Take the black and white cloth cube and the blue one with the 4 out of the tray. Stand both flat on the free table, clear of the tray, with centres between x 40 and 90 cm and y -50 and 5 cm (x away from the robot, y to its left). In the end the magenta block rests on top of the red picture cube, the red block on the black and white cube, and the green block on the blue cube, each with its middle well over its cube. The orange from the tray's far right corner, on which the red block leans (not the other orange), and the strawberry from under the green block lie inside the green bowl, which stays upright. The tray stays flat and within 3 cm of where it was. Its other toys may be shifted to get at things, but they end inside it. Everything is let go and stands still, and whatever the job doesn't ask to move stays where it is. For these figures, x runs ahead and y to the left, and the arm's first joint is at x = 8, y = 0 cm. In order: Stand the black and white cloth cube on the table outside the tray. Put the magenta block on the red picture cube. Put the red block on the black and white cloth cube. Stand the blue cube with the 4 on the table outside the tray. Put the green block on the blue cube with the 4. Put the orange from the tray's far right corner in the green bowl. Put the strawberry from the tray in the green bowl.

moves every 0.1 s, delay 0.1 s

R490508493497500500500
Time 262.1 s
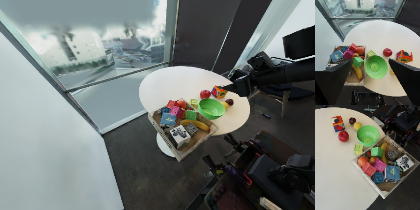C546 R579561333458567562583500556086

R481516486495500501500
R469527477490501500500
R461532471487502499500
R456536466485503497500
R455538466484503495500
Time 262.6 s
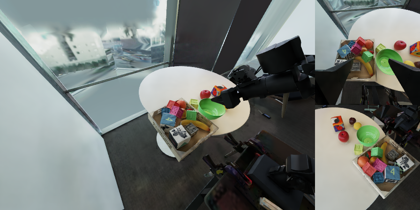C546 R565572322460576552583507555086

R455537466486503494500
R455537466488504493500
R457535467492504492500
R458534467495504492500
R463530472498503494500
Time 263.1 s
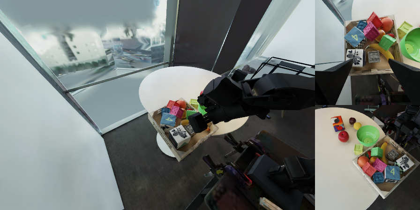C546 R545589306472588538587507548086

R468526476499502496500
R476518484499501498500
R481515488500501498500
R490508495
R497502498
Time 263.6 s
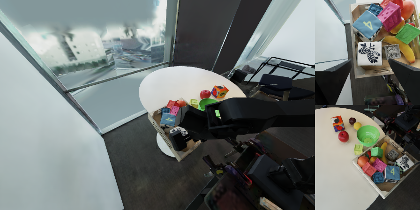C546 R531602295481591537589500545086

hold
hold
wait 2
R499504505
R498509509
R496516511500499499500
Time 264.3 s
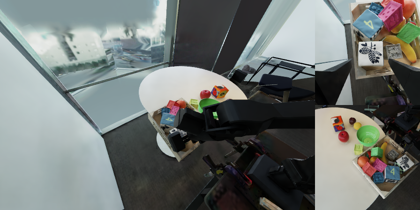C546 R530603296481591538589500545086

R496520511
R495520510
R495519509
R496516506
R497513505
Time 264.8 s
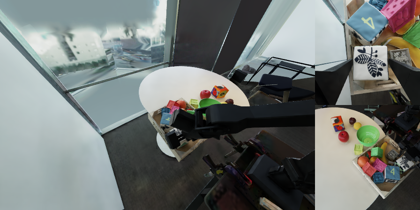C546 R528612301481591537589500545086

R498507502500500500494
R500503501500500500494
R500501500500500500488
R500501500500500500488
R500500500500500500488
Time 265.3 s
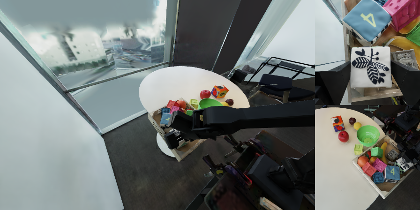C546 R528615302481591537589500545071

R500501500500500500488
R499499500500500500494
R500500500500500500488
R500500500500500500494
R501489500500500500494
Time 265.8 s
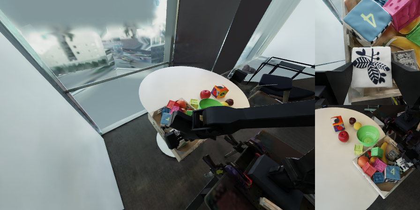C546 R528615302481591537589500545065

R501477500500500500494
R507465502500501500504
R514461504500502500500
R532461510500504500500
R546463516500506500500
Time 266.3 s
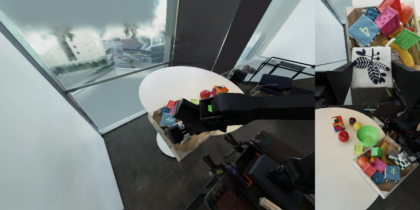C546 R532602303482591538590499544065

R556470521500507500500
R558475524500508500500
R559480527500509500500
R559482528500510500500
R559485531500510500500
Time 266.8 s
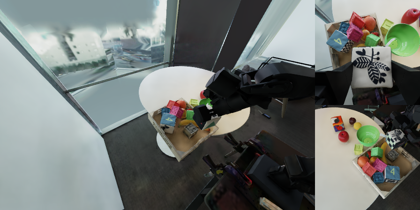C546 R559587315487591540595500531065

R559488533500510500500
R558490534500511500500
R558491535500511500500
R557494537501511500500
R556495539501511500500
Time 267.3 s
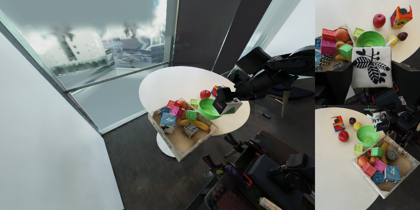C546 R588582332494591541599501512065

R555497541501512500500
R554499542501511500500
R553502543501511500500
R551503544502511501500
R550506545502511500500
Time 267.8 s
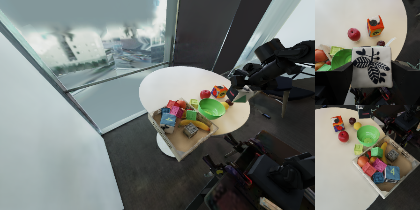C546 R616582352502590543600501492065

R549507547502511500500
R547511547501510500500
R546513548501510500500
R544518548502509500500
R542521547502509500500
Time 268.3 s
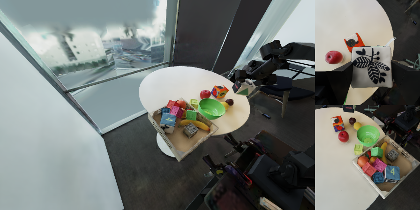C546 R640588376510590543596502474065

R536525544502508499500
R532528540501507499500
R523531531501505500500
R517531523501504500500
R510528514
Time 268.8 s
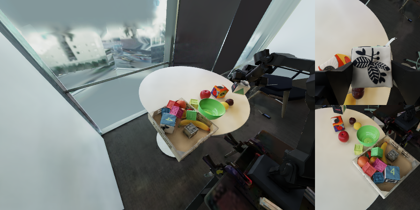C546 R655604394515589543593502463065

R505524508500502500500
R502513503
R501504501
hold
hold
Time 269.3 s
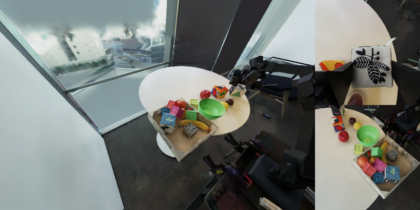C546 R657612397516589543592502461065

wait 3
R498508500500498500500
R498515499499497501500
R499517499499497501500
R499514500
R500511500
R500509500
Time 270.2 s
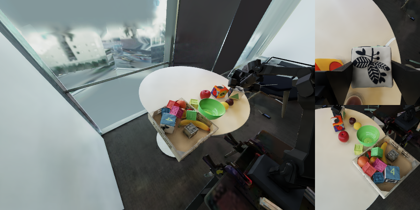C546 R657617397514589544593503464065

R500506500
R500506499
R500504499499500500521
R499504499499500500521
R500504499499500500512
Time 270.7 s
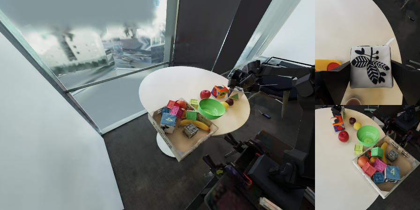C546 R657618397515589544593502464081

hold
hold
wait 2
R500486499
R500471499
R492467494500498499500
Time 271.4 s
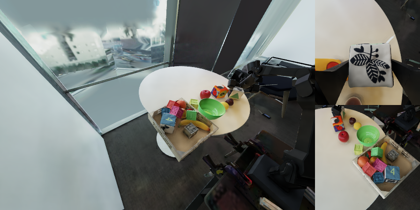C546 R657616396514589543593502464086

R484471489500495498500
R467477480499490497500
R454478472498487496500
R446481467498483494500
R443483466498481493500
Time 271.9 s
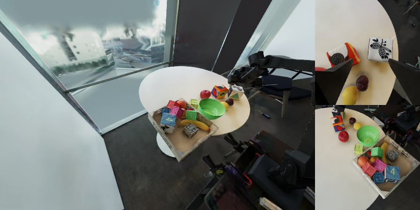C546 R642602388512589544598498478086

R443488465498479493500
R442489466499478493500
R441492465499476492500
R442492465500475491500
R441494465500474490500
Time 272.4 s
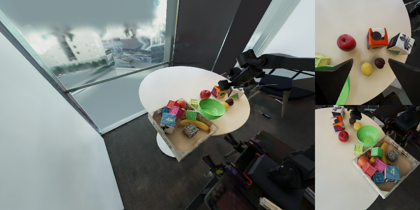C546 R613596371505589545597485517086

R441495466501474490500
R440497465502474491500
R440499465502474491500
R440499466502475492500
R440500466502475492500
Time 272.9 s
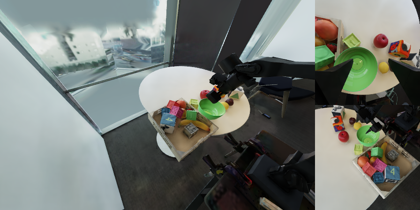C546 R583594354497588548576471558086

R440502465503477492500
R441503466503478493500
R442505468503480494500
R443506469503482495500
R451507473503486496500
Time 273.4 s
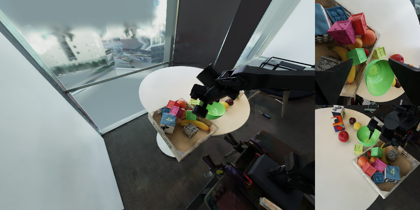C546 R553596337488587549544461581086

R458507477503489497500
R468506484502493498500
R475505488501495498500
R487503495
R496501498
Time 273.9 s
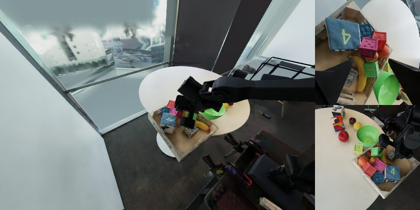C546 R536599328485586549529456585086

hold
hold
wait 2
R499505505500500500495
R498512510500500500495
R497520513
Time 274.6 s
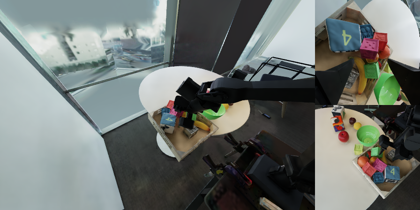C546 R535600329485586550529456585080

R496522514501500500500
R495523513
R495521513
R496518511
R497515509
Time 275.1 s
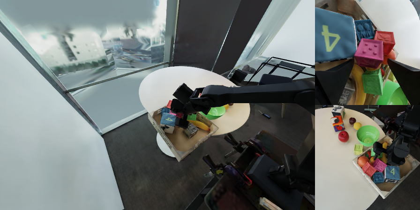C546 R534611336485585550530455584081

R499509505500500500494
R499503502500500500494
R499501500499500500488
R499501500499500500488
R499500500500500500488
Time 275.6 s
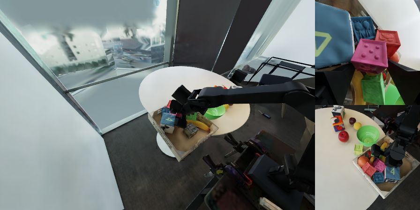C546 R533614337485585550530456585063

R500500500500500500488
R500499500500500500488
R500500500500500500488
R500500500500500500488
R501500500500500500488
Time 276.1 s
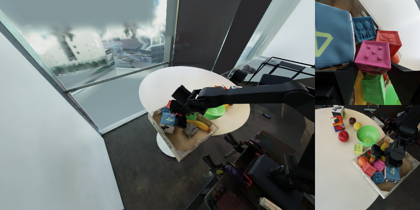C546 R533614337485585550529456585051

R500500500500500500488
R500500500500500500494
R500500500500500500494
R499500500500500500494
R500488499500500500504
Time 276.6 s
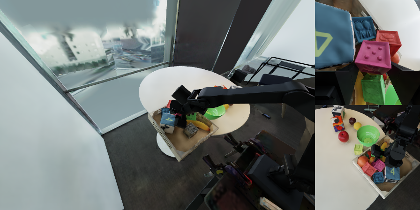C546 R533614337485585550529456585051

R501477500
R506471504500501502500
R511472508500503503500
R526477519499507505500
R539479529499510508500
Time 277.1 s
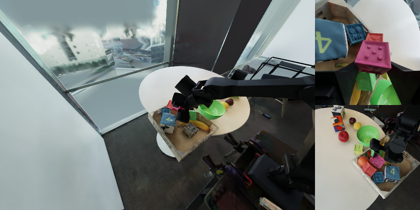C546 R536603340484585550533457584051

R551485537499513511500
R554488540499515513500
R556491540500517516500
R556493540501518517500
R557495539503518517500
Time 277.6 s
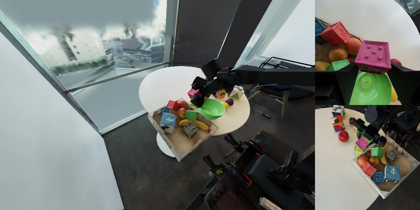C546 R562596359479582554562468572051

R557497539504518517500
R558499538505518516500
R559500538506517516500
R559501537507516514500
R560502537507515513500
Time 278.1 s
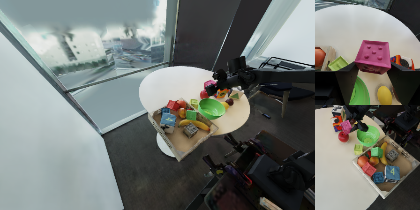C546 R591596378477570568588485545051

R556504534507513511500
R553505532506511509500
R545505527505508506500
R539506522504506505500
R530505517503504503500
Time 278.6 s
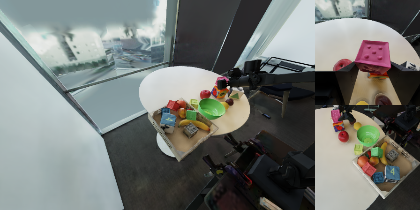C546 R617598394483559579597496525051

R524505513502503502500
R512502507
R503501502
hold
hold
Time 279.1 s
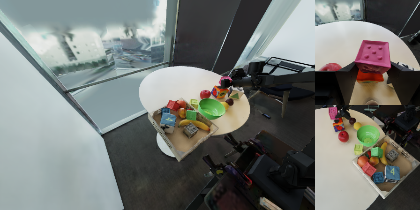C546 R625600398484556581598498521051

hold
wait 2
R499507499501500502500
R499513499501500504500
R499515499
R500513499
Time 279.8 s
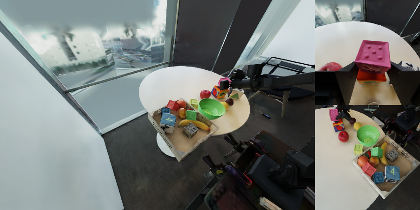C546 R625603398482555582598501521051

R500510500
R500506500
R500505500
hold
R500501500500500500522
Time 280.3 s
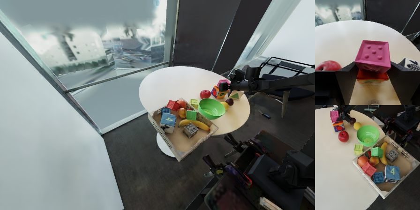C546 R625606397482555582598501521051

R500500500500500500522
R500500500500500500514
hold
hold
hold
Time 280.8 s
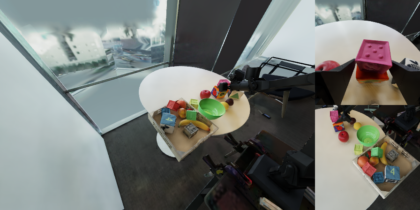C546 R625606397482555582598501521073

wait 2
R503494488
R505487477
R499484469499498499510
R491485466498497498510
R474489461495494495500
R460491458494492494500
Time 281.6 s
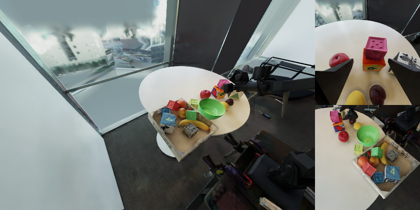C546 R623600385480557580597500524084

R450493459493489492500
R448496461492488491500
R445497464492486488500
R444498467493485487500
R443497470494484487500
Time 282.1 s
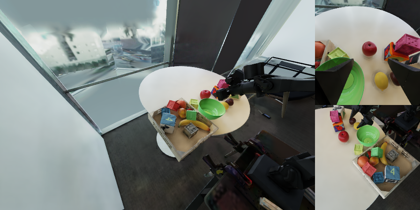C546 R597597365475570567589489545083

R441498471495484486500
R440500473496484485500
R440500475497483484500
R440500478497483484500
R439500479498484485500
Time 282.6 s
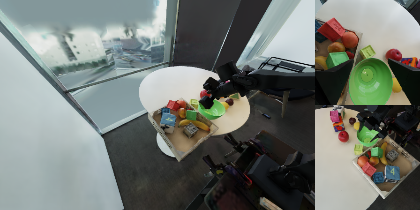C546 R567597352477581553566473570083

R441500482500486487500
R443500484501487488500
R451501488501489491500
R457502491500492493500
R467502495500495495500
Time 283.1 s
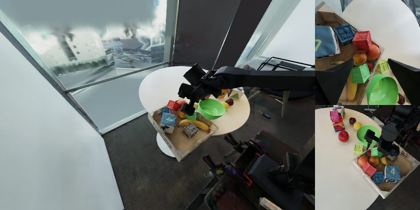C546 R540597344482586548541463583083

R474501497501496497500
R487501499
R496499501
hold
hold
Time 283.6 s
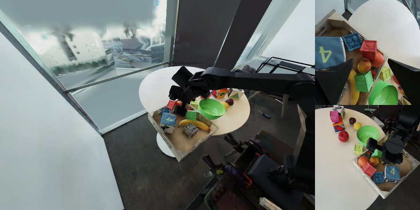C546 R531598343483587547536461585083

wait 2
R498507504
R496514509500501499500
R495521512
R494523513
R495523514
R495523513
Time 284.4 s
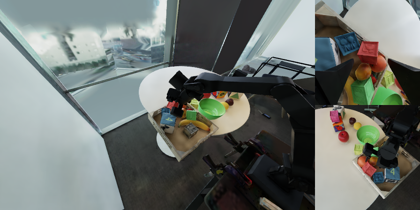C546 R529607348485587548536460584083

R496519510
R497515509
R497508505500500500494
R498504501500500500494
R499500500500500500488
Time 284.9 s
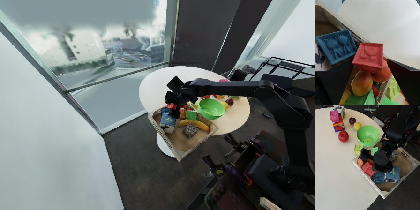C546 R528614352485587547536460584077

R500500500499500500488
R499500499500500500488
R500500500500500500488
R500501500500500500494
R500500500500500500488
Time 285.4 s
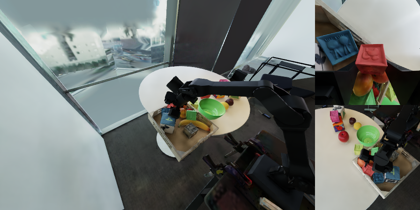C546 R528614352485587547536460585052

R500499500500500500488
R500500500500500500488
R500500500500500500488
R500500500500500500494
R500500500500500500494
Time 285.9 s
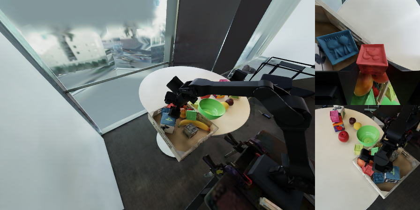C546 R528614352485587547536460585047

R500488499500500500494
R501477499500500500504
R507469501500502501500
R512468502500503502500
R527466505500506505500
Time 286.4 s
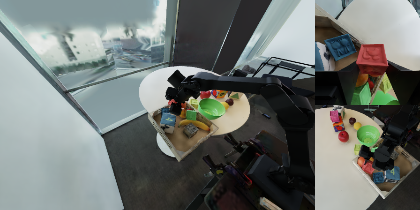C546 R529606352485587547537461584047

R540463509500509507500
R552465513500513509500
R556467514501514510500
R559472515502515511500
R561475517502516512500
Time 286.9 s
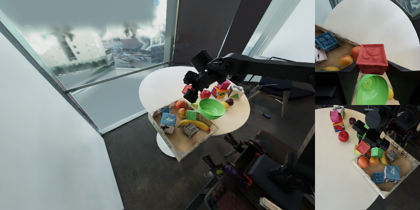C546 R549589357483585551555466576047

R562479518503517513500
R563482519503518513500
R563486520504518513500
R563488521505518513500
R564492522506518512500
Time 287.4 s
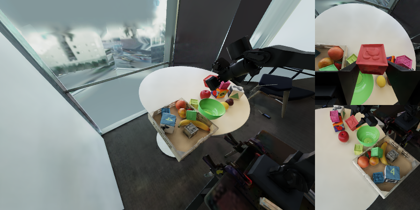C546 R583578367483576562584478550047

R564496522507518512500
R564500522508517512500
R563503523508517511500
R563508524508516510500
R562510524508515509500
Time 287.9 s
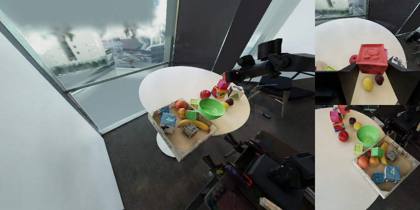C546 R615577379491564576598492519047

R560516524508513508500
R560520524508513507500
R554524523507511506500
R548526522506509505500
R538526518505507504500
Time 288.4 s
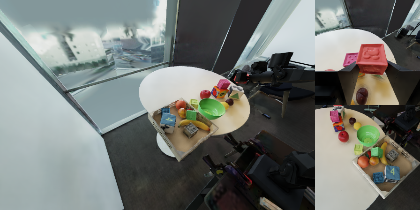C546 R645587391502553585600504495047

R531525515504505503500
R521523510502504502500
R515520507502503501500
R505512503
R501505501
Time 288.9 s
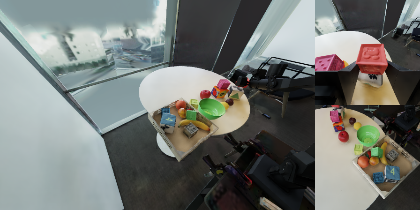C546 R657598396507549587599508488047

hold
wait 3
R499507500
R498514500
R498516500
R499514501
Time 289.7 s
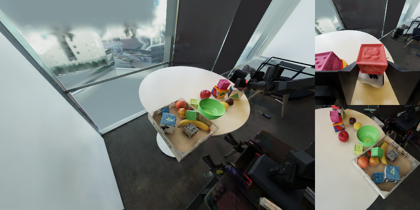C546 R656602396506548587599508488047

R500509501
R500507500
R501505499
R500503500
R500502500500500501522
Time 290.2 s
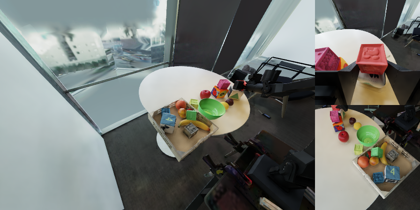C546 R656605396506548588599508488047

R500501500500500501522
R500502500500500500514
hold
hold
hold
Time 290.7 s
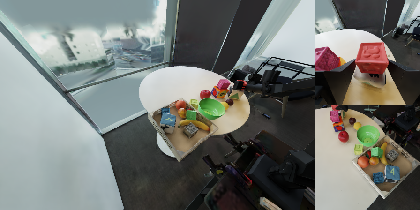C546 R656605396507548588599509488069

hold
R499494487
R499488473
R489487467499498500517
R479490467498495499517
R460494464496490499507
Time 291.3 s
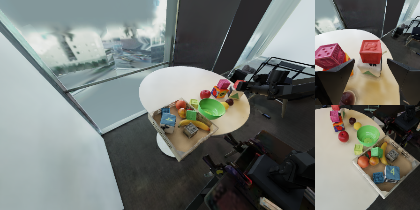C546 R654601386505549587599508489083

R449496461495487498500
R441498461495483498500
R440500462495482497500
R439501464494480497500
R438501465494479496500
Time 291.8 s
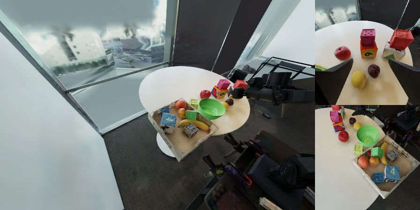C546 R627599368485556582599505515086

R438502466494478496500
R437503466494478496500
R437503466494477495500
R437502467494476495500
R437502468495476494500
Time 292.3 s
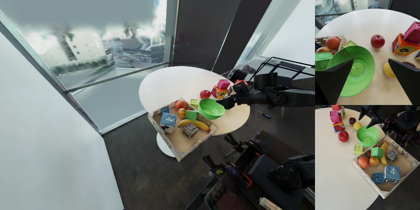C546 R596600351460566564586502551086

R437501468495476494500
R437502469496477494500
R437502469496478495500
R436503469497479495500
R436503470497479494500
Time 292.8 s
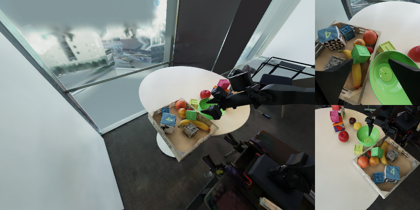C546 R564601335446575538558501581086

R438503471498481495500
R440503472499483496500
R448503476499487497500
R454502480499490497500
R465502485499494498500
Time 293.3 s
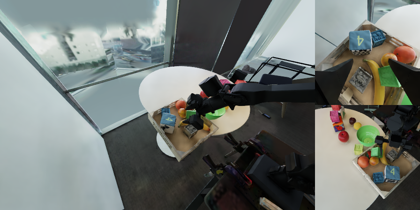C546 R535603322443580519532500595086

R473502489500496499500
R487501494
R495499498
hold
hold
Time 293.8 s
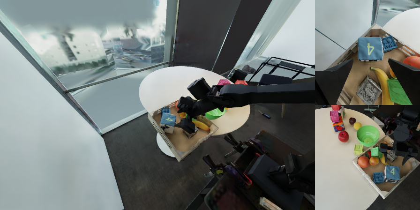C546 R526604318444581516527500596086

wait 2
R496506501
R491511503499499500500
R487517504
R485518505
R485519505
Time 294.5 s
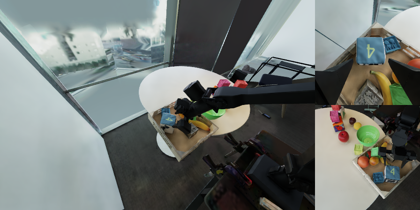C546 R523609319444582515527501596086

R486517504
R488514503
R490512503
R495506501500500500494
R498501501500500500494
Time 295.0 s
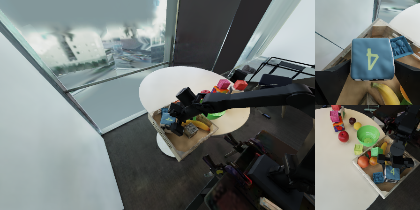C546 R518617321444582515526501596083

R499499501500500501488
R500500501500500501488
R500501500500500500488
R500500500500500500488
R500499500500500500488
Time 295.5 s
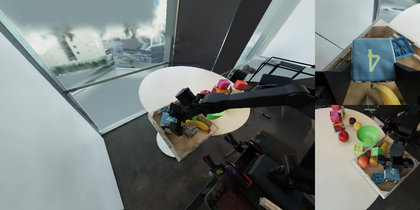C546 R517617321444581515526501596066

R500501500500500500488
R499500500500500500488
R500500500500500500488
R500500500500500500494
R500500500500500500494
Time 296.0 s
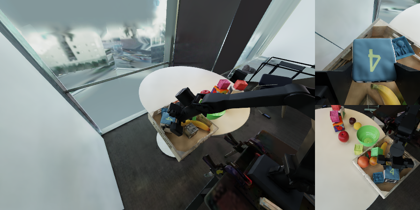C546 R517617321444581515526501596063

R501489500500500500494
R501477499500500500504
R503458502500503500500
R504447504500506500500
R511444517500511500500
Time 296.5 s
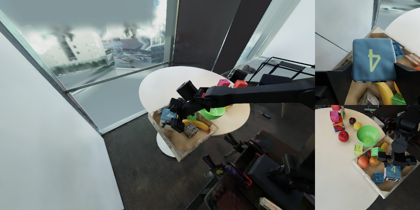C546 R517606321445582516528501596064

R518446529500513500500
R527462545500517500500
R531476554501518500500
R533492560501520500500
R534501561501521500500
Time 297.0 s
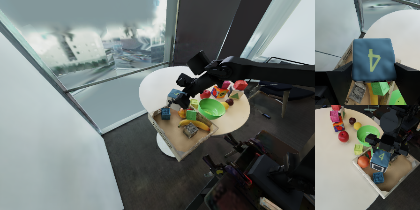C546 R528587341451582530553500585064

R534509560500521500500
R534513559500522500500
R533517558501521501500
R533521557501520501500
R531524552501517501500
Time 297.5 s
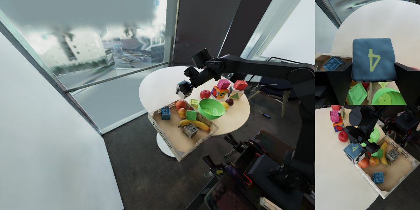C546 R546594370466582547580499560064

R528525547501515500500
R523526538501512500500
R517525529501509501500
R511525518501506501500
R506523511500504500500
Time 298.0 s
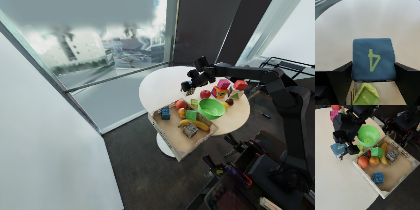C546 R558607389477581554591498541064

R502513505
R500503502
R499498501
R500498500
hold
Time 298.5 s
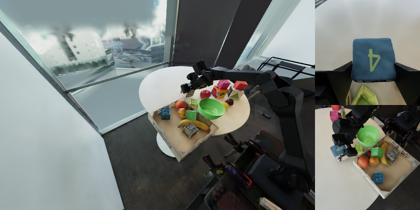C546 R559612391479581554592498539064

hold
hold
hold
R499505500
R498513500501501501500
R498516499
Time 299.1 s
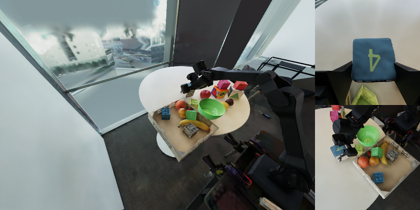C546 R559613391478581555592498539064

R499515499
R500509500
R500507500
R500505500
R500503499
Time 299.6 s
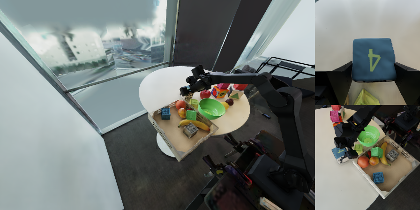C546 R558618391478580555593499538064

R500501499500500500523
R500501500500500500523
R501501500500500500513
hold
hold
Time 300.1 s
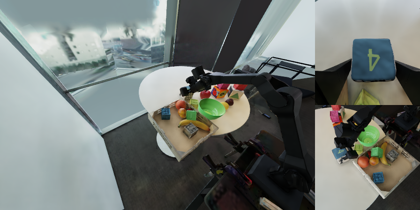C546 R558618391478580555593499538086

hold
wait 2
R500485499
R501470499
R498465489496502500500
R495469479493503501500
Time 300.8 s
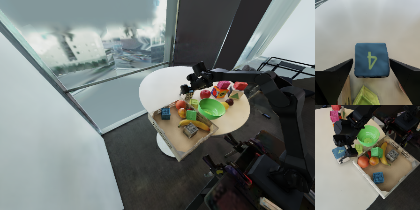C546 R559611390479581555593499538086

R491480458486506501500
R488486442481508501500
R490493432478511498500
R491498430477512496500
R495501431479513493500
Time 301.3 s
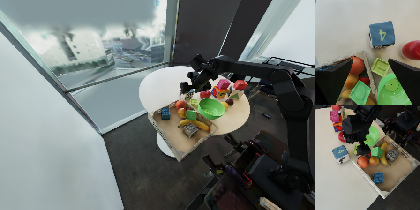C546 R554602366486593533597506523086

R496501432481514492500
R498502442486511492500
R500503450490509493500
R502504463494506495500
R501505471496503496500
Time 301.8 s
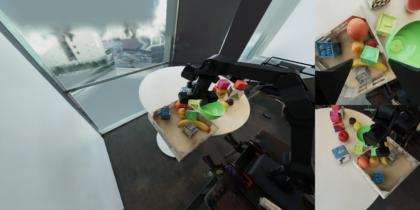C546 R552602336503599510600496504086

R500502485
R500500495
hold
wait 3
R501508501
R501516502501501499500
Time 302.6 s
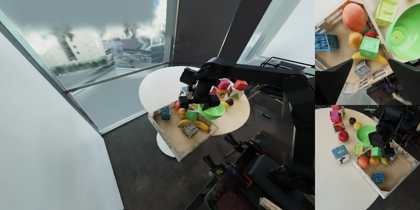C546 R552602330506600507600494501086

R501524503
R501526502500502499500
R502527502
R501525502
R501521503
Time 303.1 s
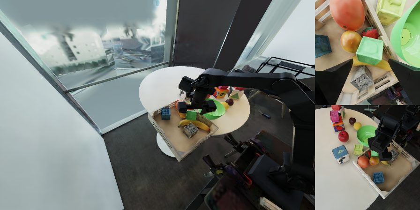C546 R553614331507599508600493499086

R501518502
R501510501500500500494
R500504500500500500494
R500501500500500500488
R500501499500500499488
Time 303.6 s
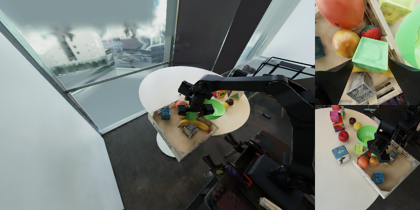C546 R554619332507599508600493499075

R500501499500500499488
R500501500500500500488
R501501501500500500488
R501501500499500500488
R500500499499500500488
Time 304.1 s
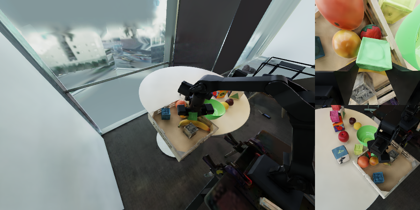C546 R554619332508599508600492499051

R500499500500500500488
R500500500500500500488
R500501500500500500494
R500500500500500500494
R500490499500500500494
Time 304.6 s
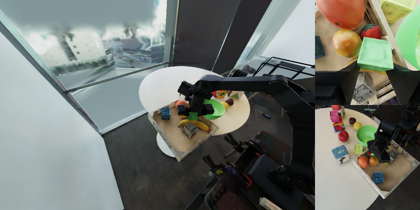C546 R554619332508599508600492499047

R501479499500500500504
R501474503501499501500
R501473507503498501500
R501473522507497503500
R502472534511495505500
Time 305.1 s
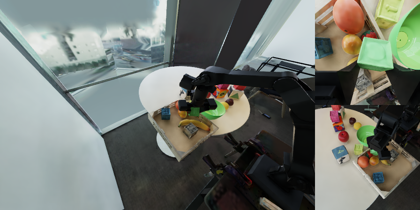C546 R554609334507599510600493501047

R503473550517492507500
R503473559522490507500
R503478564526491505500
R505483565528492503500
R505492561526494500500
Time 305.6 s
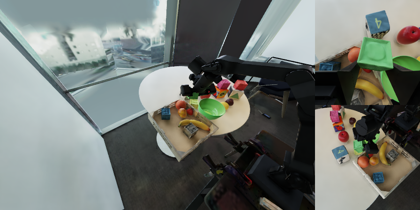C546 R555598361493590542599501515047

R505497556522496499500
R505501547517498498500
R505505541513499498500
R504506531509499499500
R503508524506500499500
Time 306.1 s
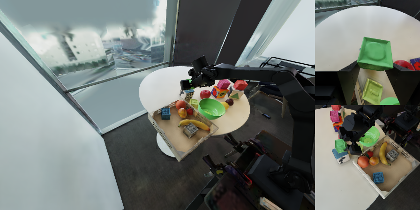C546 R558599386491573568598493521047

R501504512503500499500
R500501504
R498498500
hold
hold
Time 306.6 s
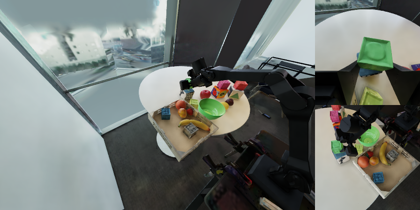C546 R558601390491570570597492521047

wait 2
R499507500503500502500
R499514500505500504500
R499516500504499503500
R499511501
R499508501
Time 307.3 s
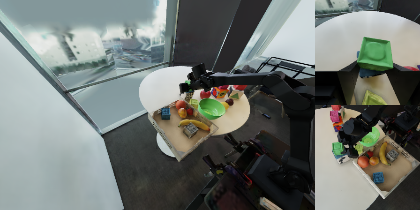C546 R558606390488567574598494521047

R499506500
R501504500
R500502500
R500501499500500500522
R500501499500500500522
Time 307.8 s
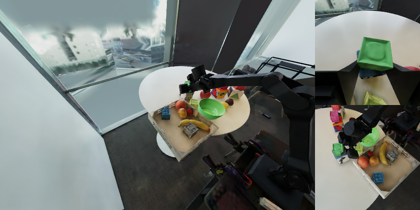C546 R558607390488566574598494521051

R500501500500500500513
hold
hold
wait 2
R502492490
R503484479
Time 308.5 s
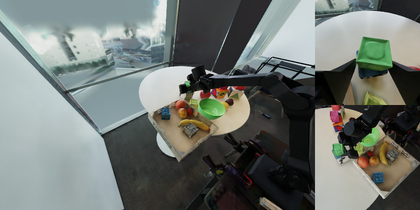C546 R558607390488566574598494521069

R499482471496502502511
R494485469492504505511
R483494463485509508505
R474502460481512510500
R471508456479515509500
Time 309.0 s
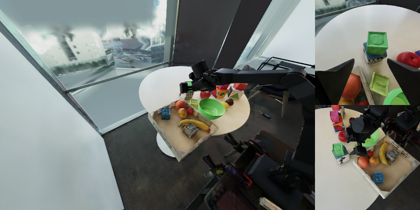C546 R554600375489575566599503512080

R473510457479517508500
R479510460482516505500
R483509463486514502500
R489507471491510500500
R493506477495507500500
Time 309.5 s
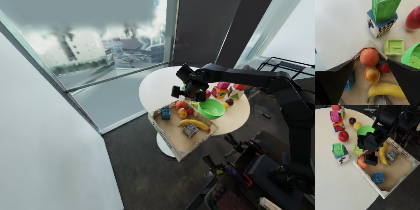C546 R543604355497590543598511483080

R496504488498503500500
R499502496
hold
hold
hold
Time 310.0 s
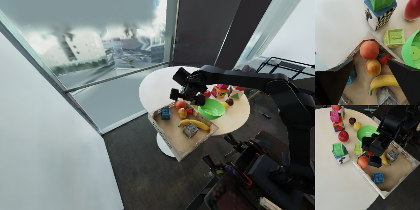C546 R541605350499591541597510478080

R500507504
R499514508
R499521512501500501500
R499524513
R499524512
R499523511
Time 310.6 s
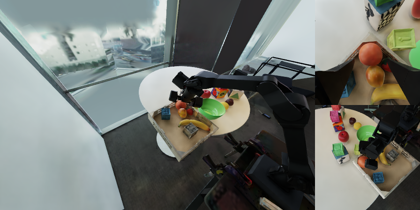C546 R541614355499591542597511478080

R500519509
R500515508
R500509504
R500504501
R500501500500500499495
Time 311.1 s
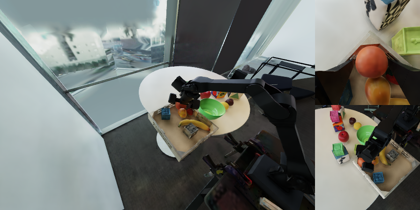C546 R541621358499591542597512478080

R500501500500500500495
R500501499500500500490
R501501500500501500490
R499500500500500500490
R500500500500500500490
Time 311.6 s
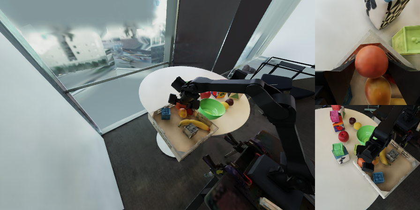C546 R541621358499591542597511479068

R500500500500500500490
R500500500500500500490
R500500500500500500495
R500500500500500500495
R501489500500500500495
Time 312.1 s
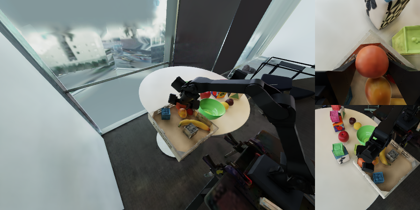C546 R541621358499591542597511478064

R501477499500500500505
R507463496499496497500
R513456492498491495500
R530457484497483491500
R545462478496477488500
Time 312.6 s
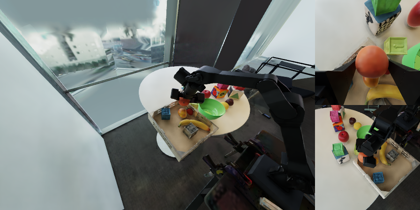C546 R545607356500592539599506486065

R557474475490471485500
R561481475486468483500
R560492478481470484500
R557499480479473485500
R549506486481479489500
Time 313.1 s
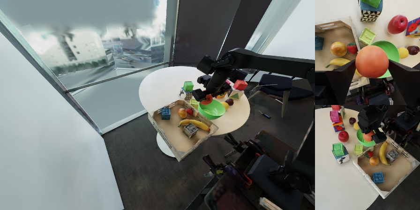C546 R573595345508598518592486537065

R543510491484483493500
R530512496490489497500
R522512499494493499500
R510507500498497500500
R503503500
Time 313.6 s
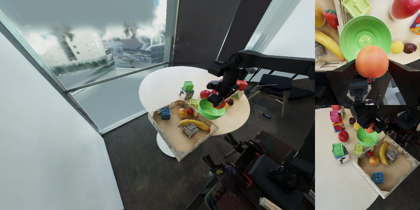C546 R590600342513599499581490558065

hold
hold
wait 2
R500507500
R500515501
R499525501
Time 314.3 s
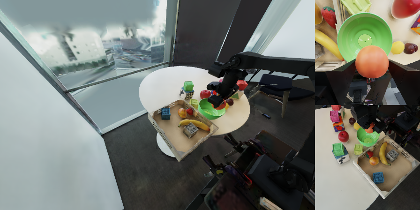C546 R591602341513599499580490559065

R499530501
R499531501
R500527501
R500521501
R500517500
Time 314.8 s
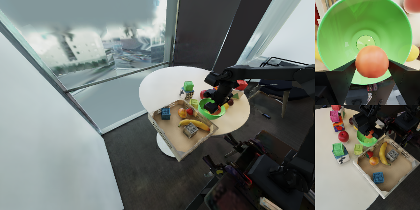C546 R590615342513599499580490559065

R500514500
R500512500
R499507500
R500502500
R500500500499500500514
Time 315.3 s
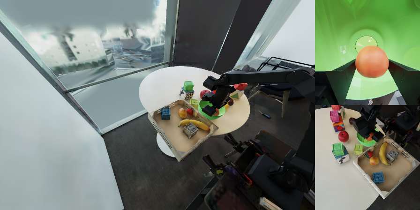C546 R591621342513599499580490559065

R500500500499500500514
R500499500500500500508
hold
hold
hold
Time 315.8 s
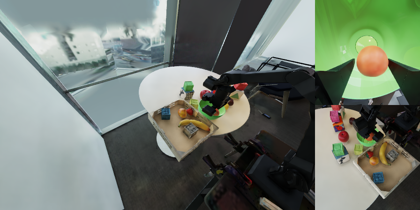C546 R591621341513599499580490559077

R499487499
R498472499
R497461498500499500500
R496457498500498500500
R487465496500486499500
R478474493500476499500
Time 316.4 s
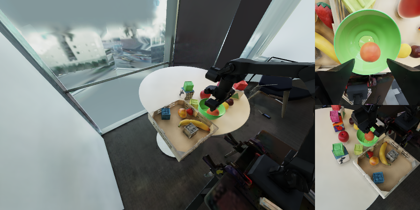C546 R588605341513599499579490561077

R469487494500465498500
R466495496501461497500
R467501499501459496500
R468504501500459496500
R469506504500459496500
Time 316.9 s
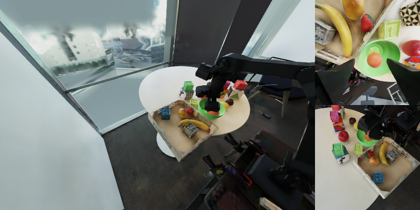C546 R573601339514599507528489596077

R468508505501459495500
R467511506501461495500
R467513508501463495500
R473513508501472496500
R479511506501481497500
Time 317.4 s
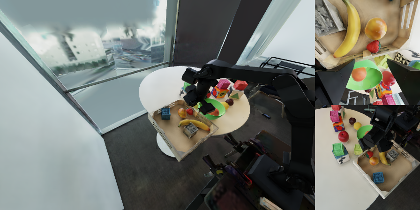C546 R557606343512598515461490592077

R490507503501492499500
R497502501
hold
hold
hold
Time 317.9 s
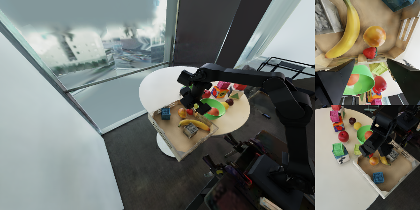C546 R554609344511598517451490586077

hold
R500507502
R500514505
R501521506
R501524506
R502524506
R502523505
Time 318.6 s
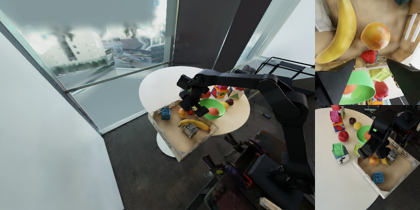C546 R554617346511598518451490587077

R502519504
R502516503
R500509501
R500504501
R500501500499499500495
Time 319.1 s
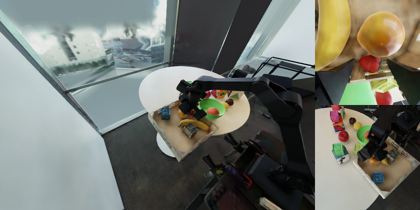C546 R555624347511598518451490587077

R500501500499499500495
R500501500500500500492
R500501500500500500492
R500501500500500500495
R500500500500500500492
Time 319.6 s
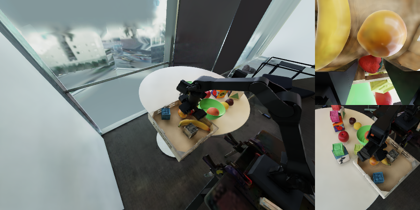C546 R555625347511598517451490586061

R501500501500500500492
R500500500500500500492
R499500499500500500492
R500500500500500500495
R500500500500500500492
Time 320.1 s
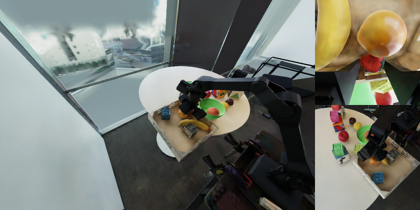C546 R555625347511598517451490586051

R500500501500500500495
R500500500500500500495
R500500499500500500506
hold
hold
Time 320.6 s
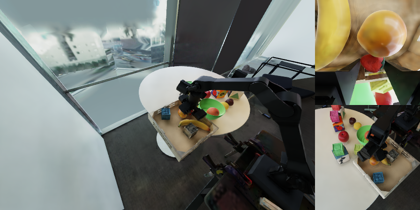C546 R555625347511598517450490586050

hold
R500490500
R500480499
R501465500500509504500
R503457500500518508500
R508458502501529513500
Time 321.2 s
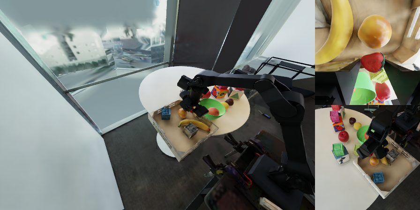C546 R555615347510598516457489590050

R511463503501536516500
R518472505500539517500
R523479506499538517500
R529488508499538517500
R531495508498538517500
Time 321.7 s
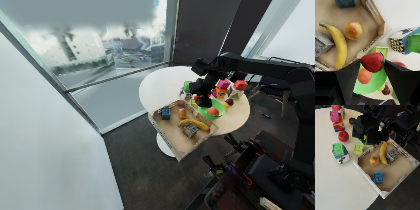C546 R563600349495599517522485596050

R532502507497535515500
R532506506497532514500
R526509504498523511500
R521510503499516508500
R511505502500507504500
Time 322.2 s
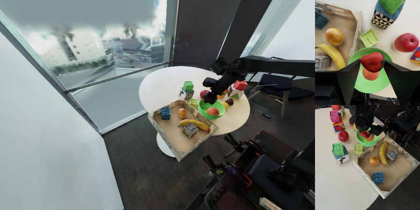C546 R578602352483597519570498571050

R503502500
hold
hold
hold
hold
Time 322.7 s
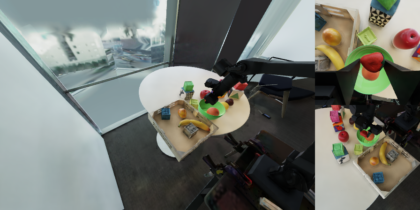C546 R580603352482596520572499569050

R500507500499500499500
R499515500497499498500
R498525499496498497500
R498529499496497498500
R499527501
R500524502
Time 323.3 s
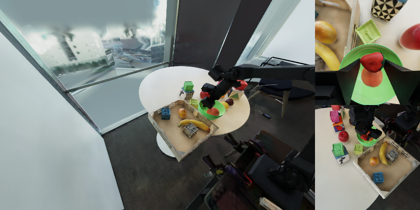C546 R579613352484598515571501571050

R500519501
R500515501
R499513500
R499511500
R499506499
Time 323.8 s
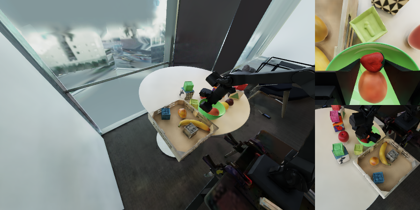C546 R579621352484598515570501571050

R500502500
R500501500500500499514
R500500500501500500514
R500500500500500500508
hold
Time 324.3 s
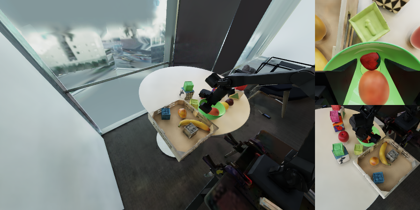C546 R579622352484598515570501571064

hold
hold
hold
R502489497
R505476495
R507464494
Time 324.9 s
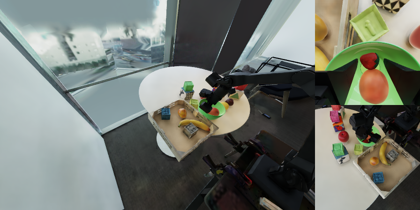C546 R579621352484598515570501571062

R507460492
R508463489502500500523
R508468487503501499523
R509472484504501499511
R510473482504500499500
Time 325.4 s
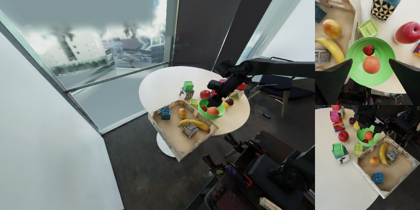C546 R583602347484597518571498571087

R509478484503500500500
R507482487
R503491493
R501496498
hold
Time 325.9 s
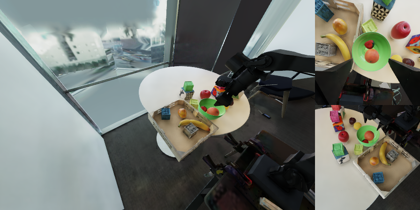C546 R586593341485597521571496571086

hold
hold
hold
hold
hold
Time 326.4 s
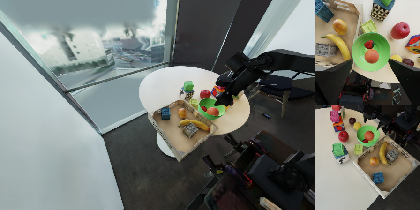C546 R586593341484596521571496570086

hold
hold
hold
hold
hold
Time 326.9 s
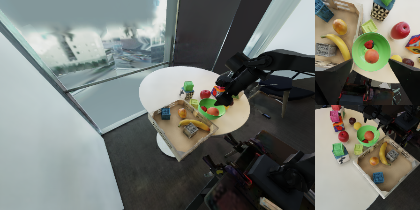C546 R586593341485597521571496570086

hold
hold
hold
hold
hold
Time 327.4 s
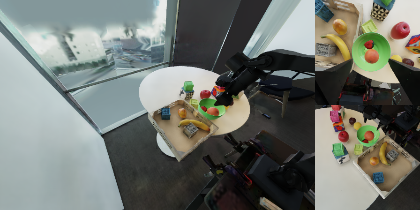C546 R586593341485597521571496570086

done
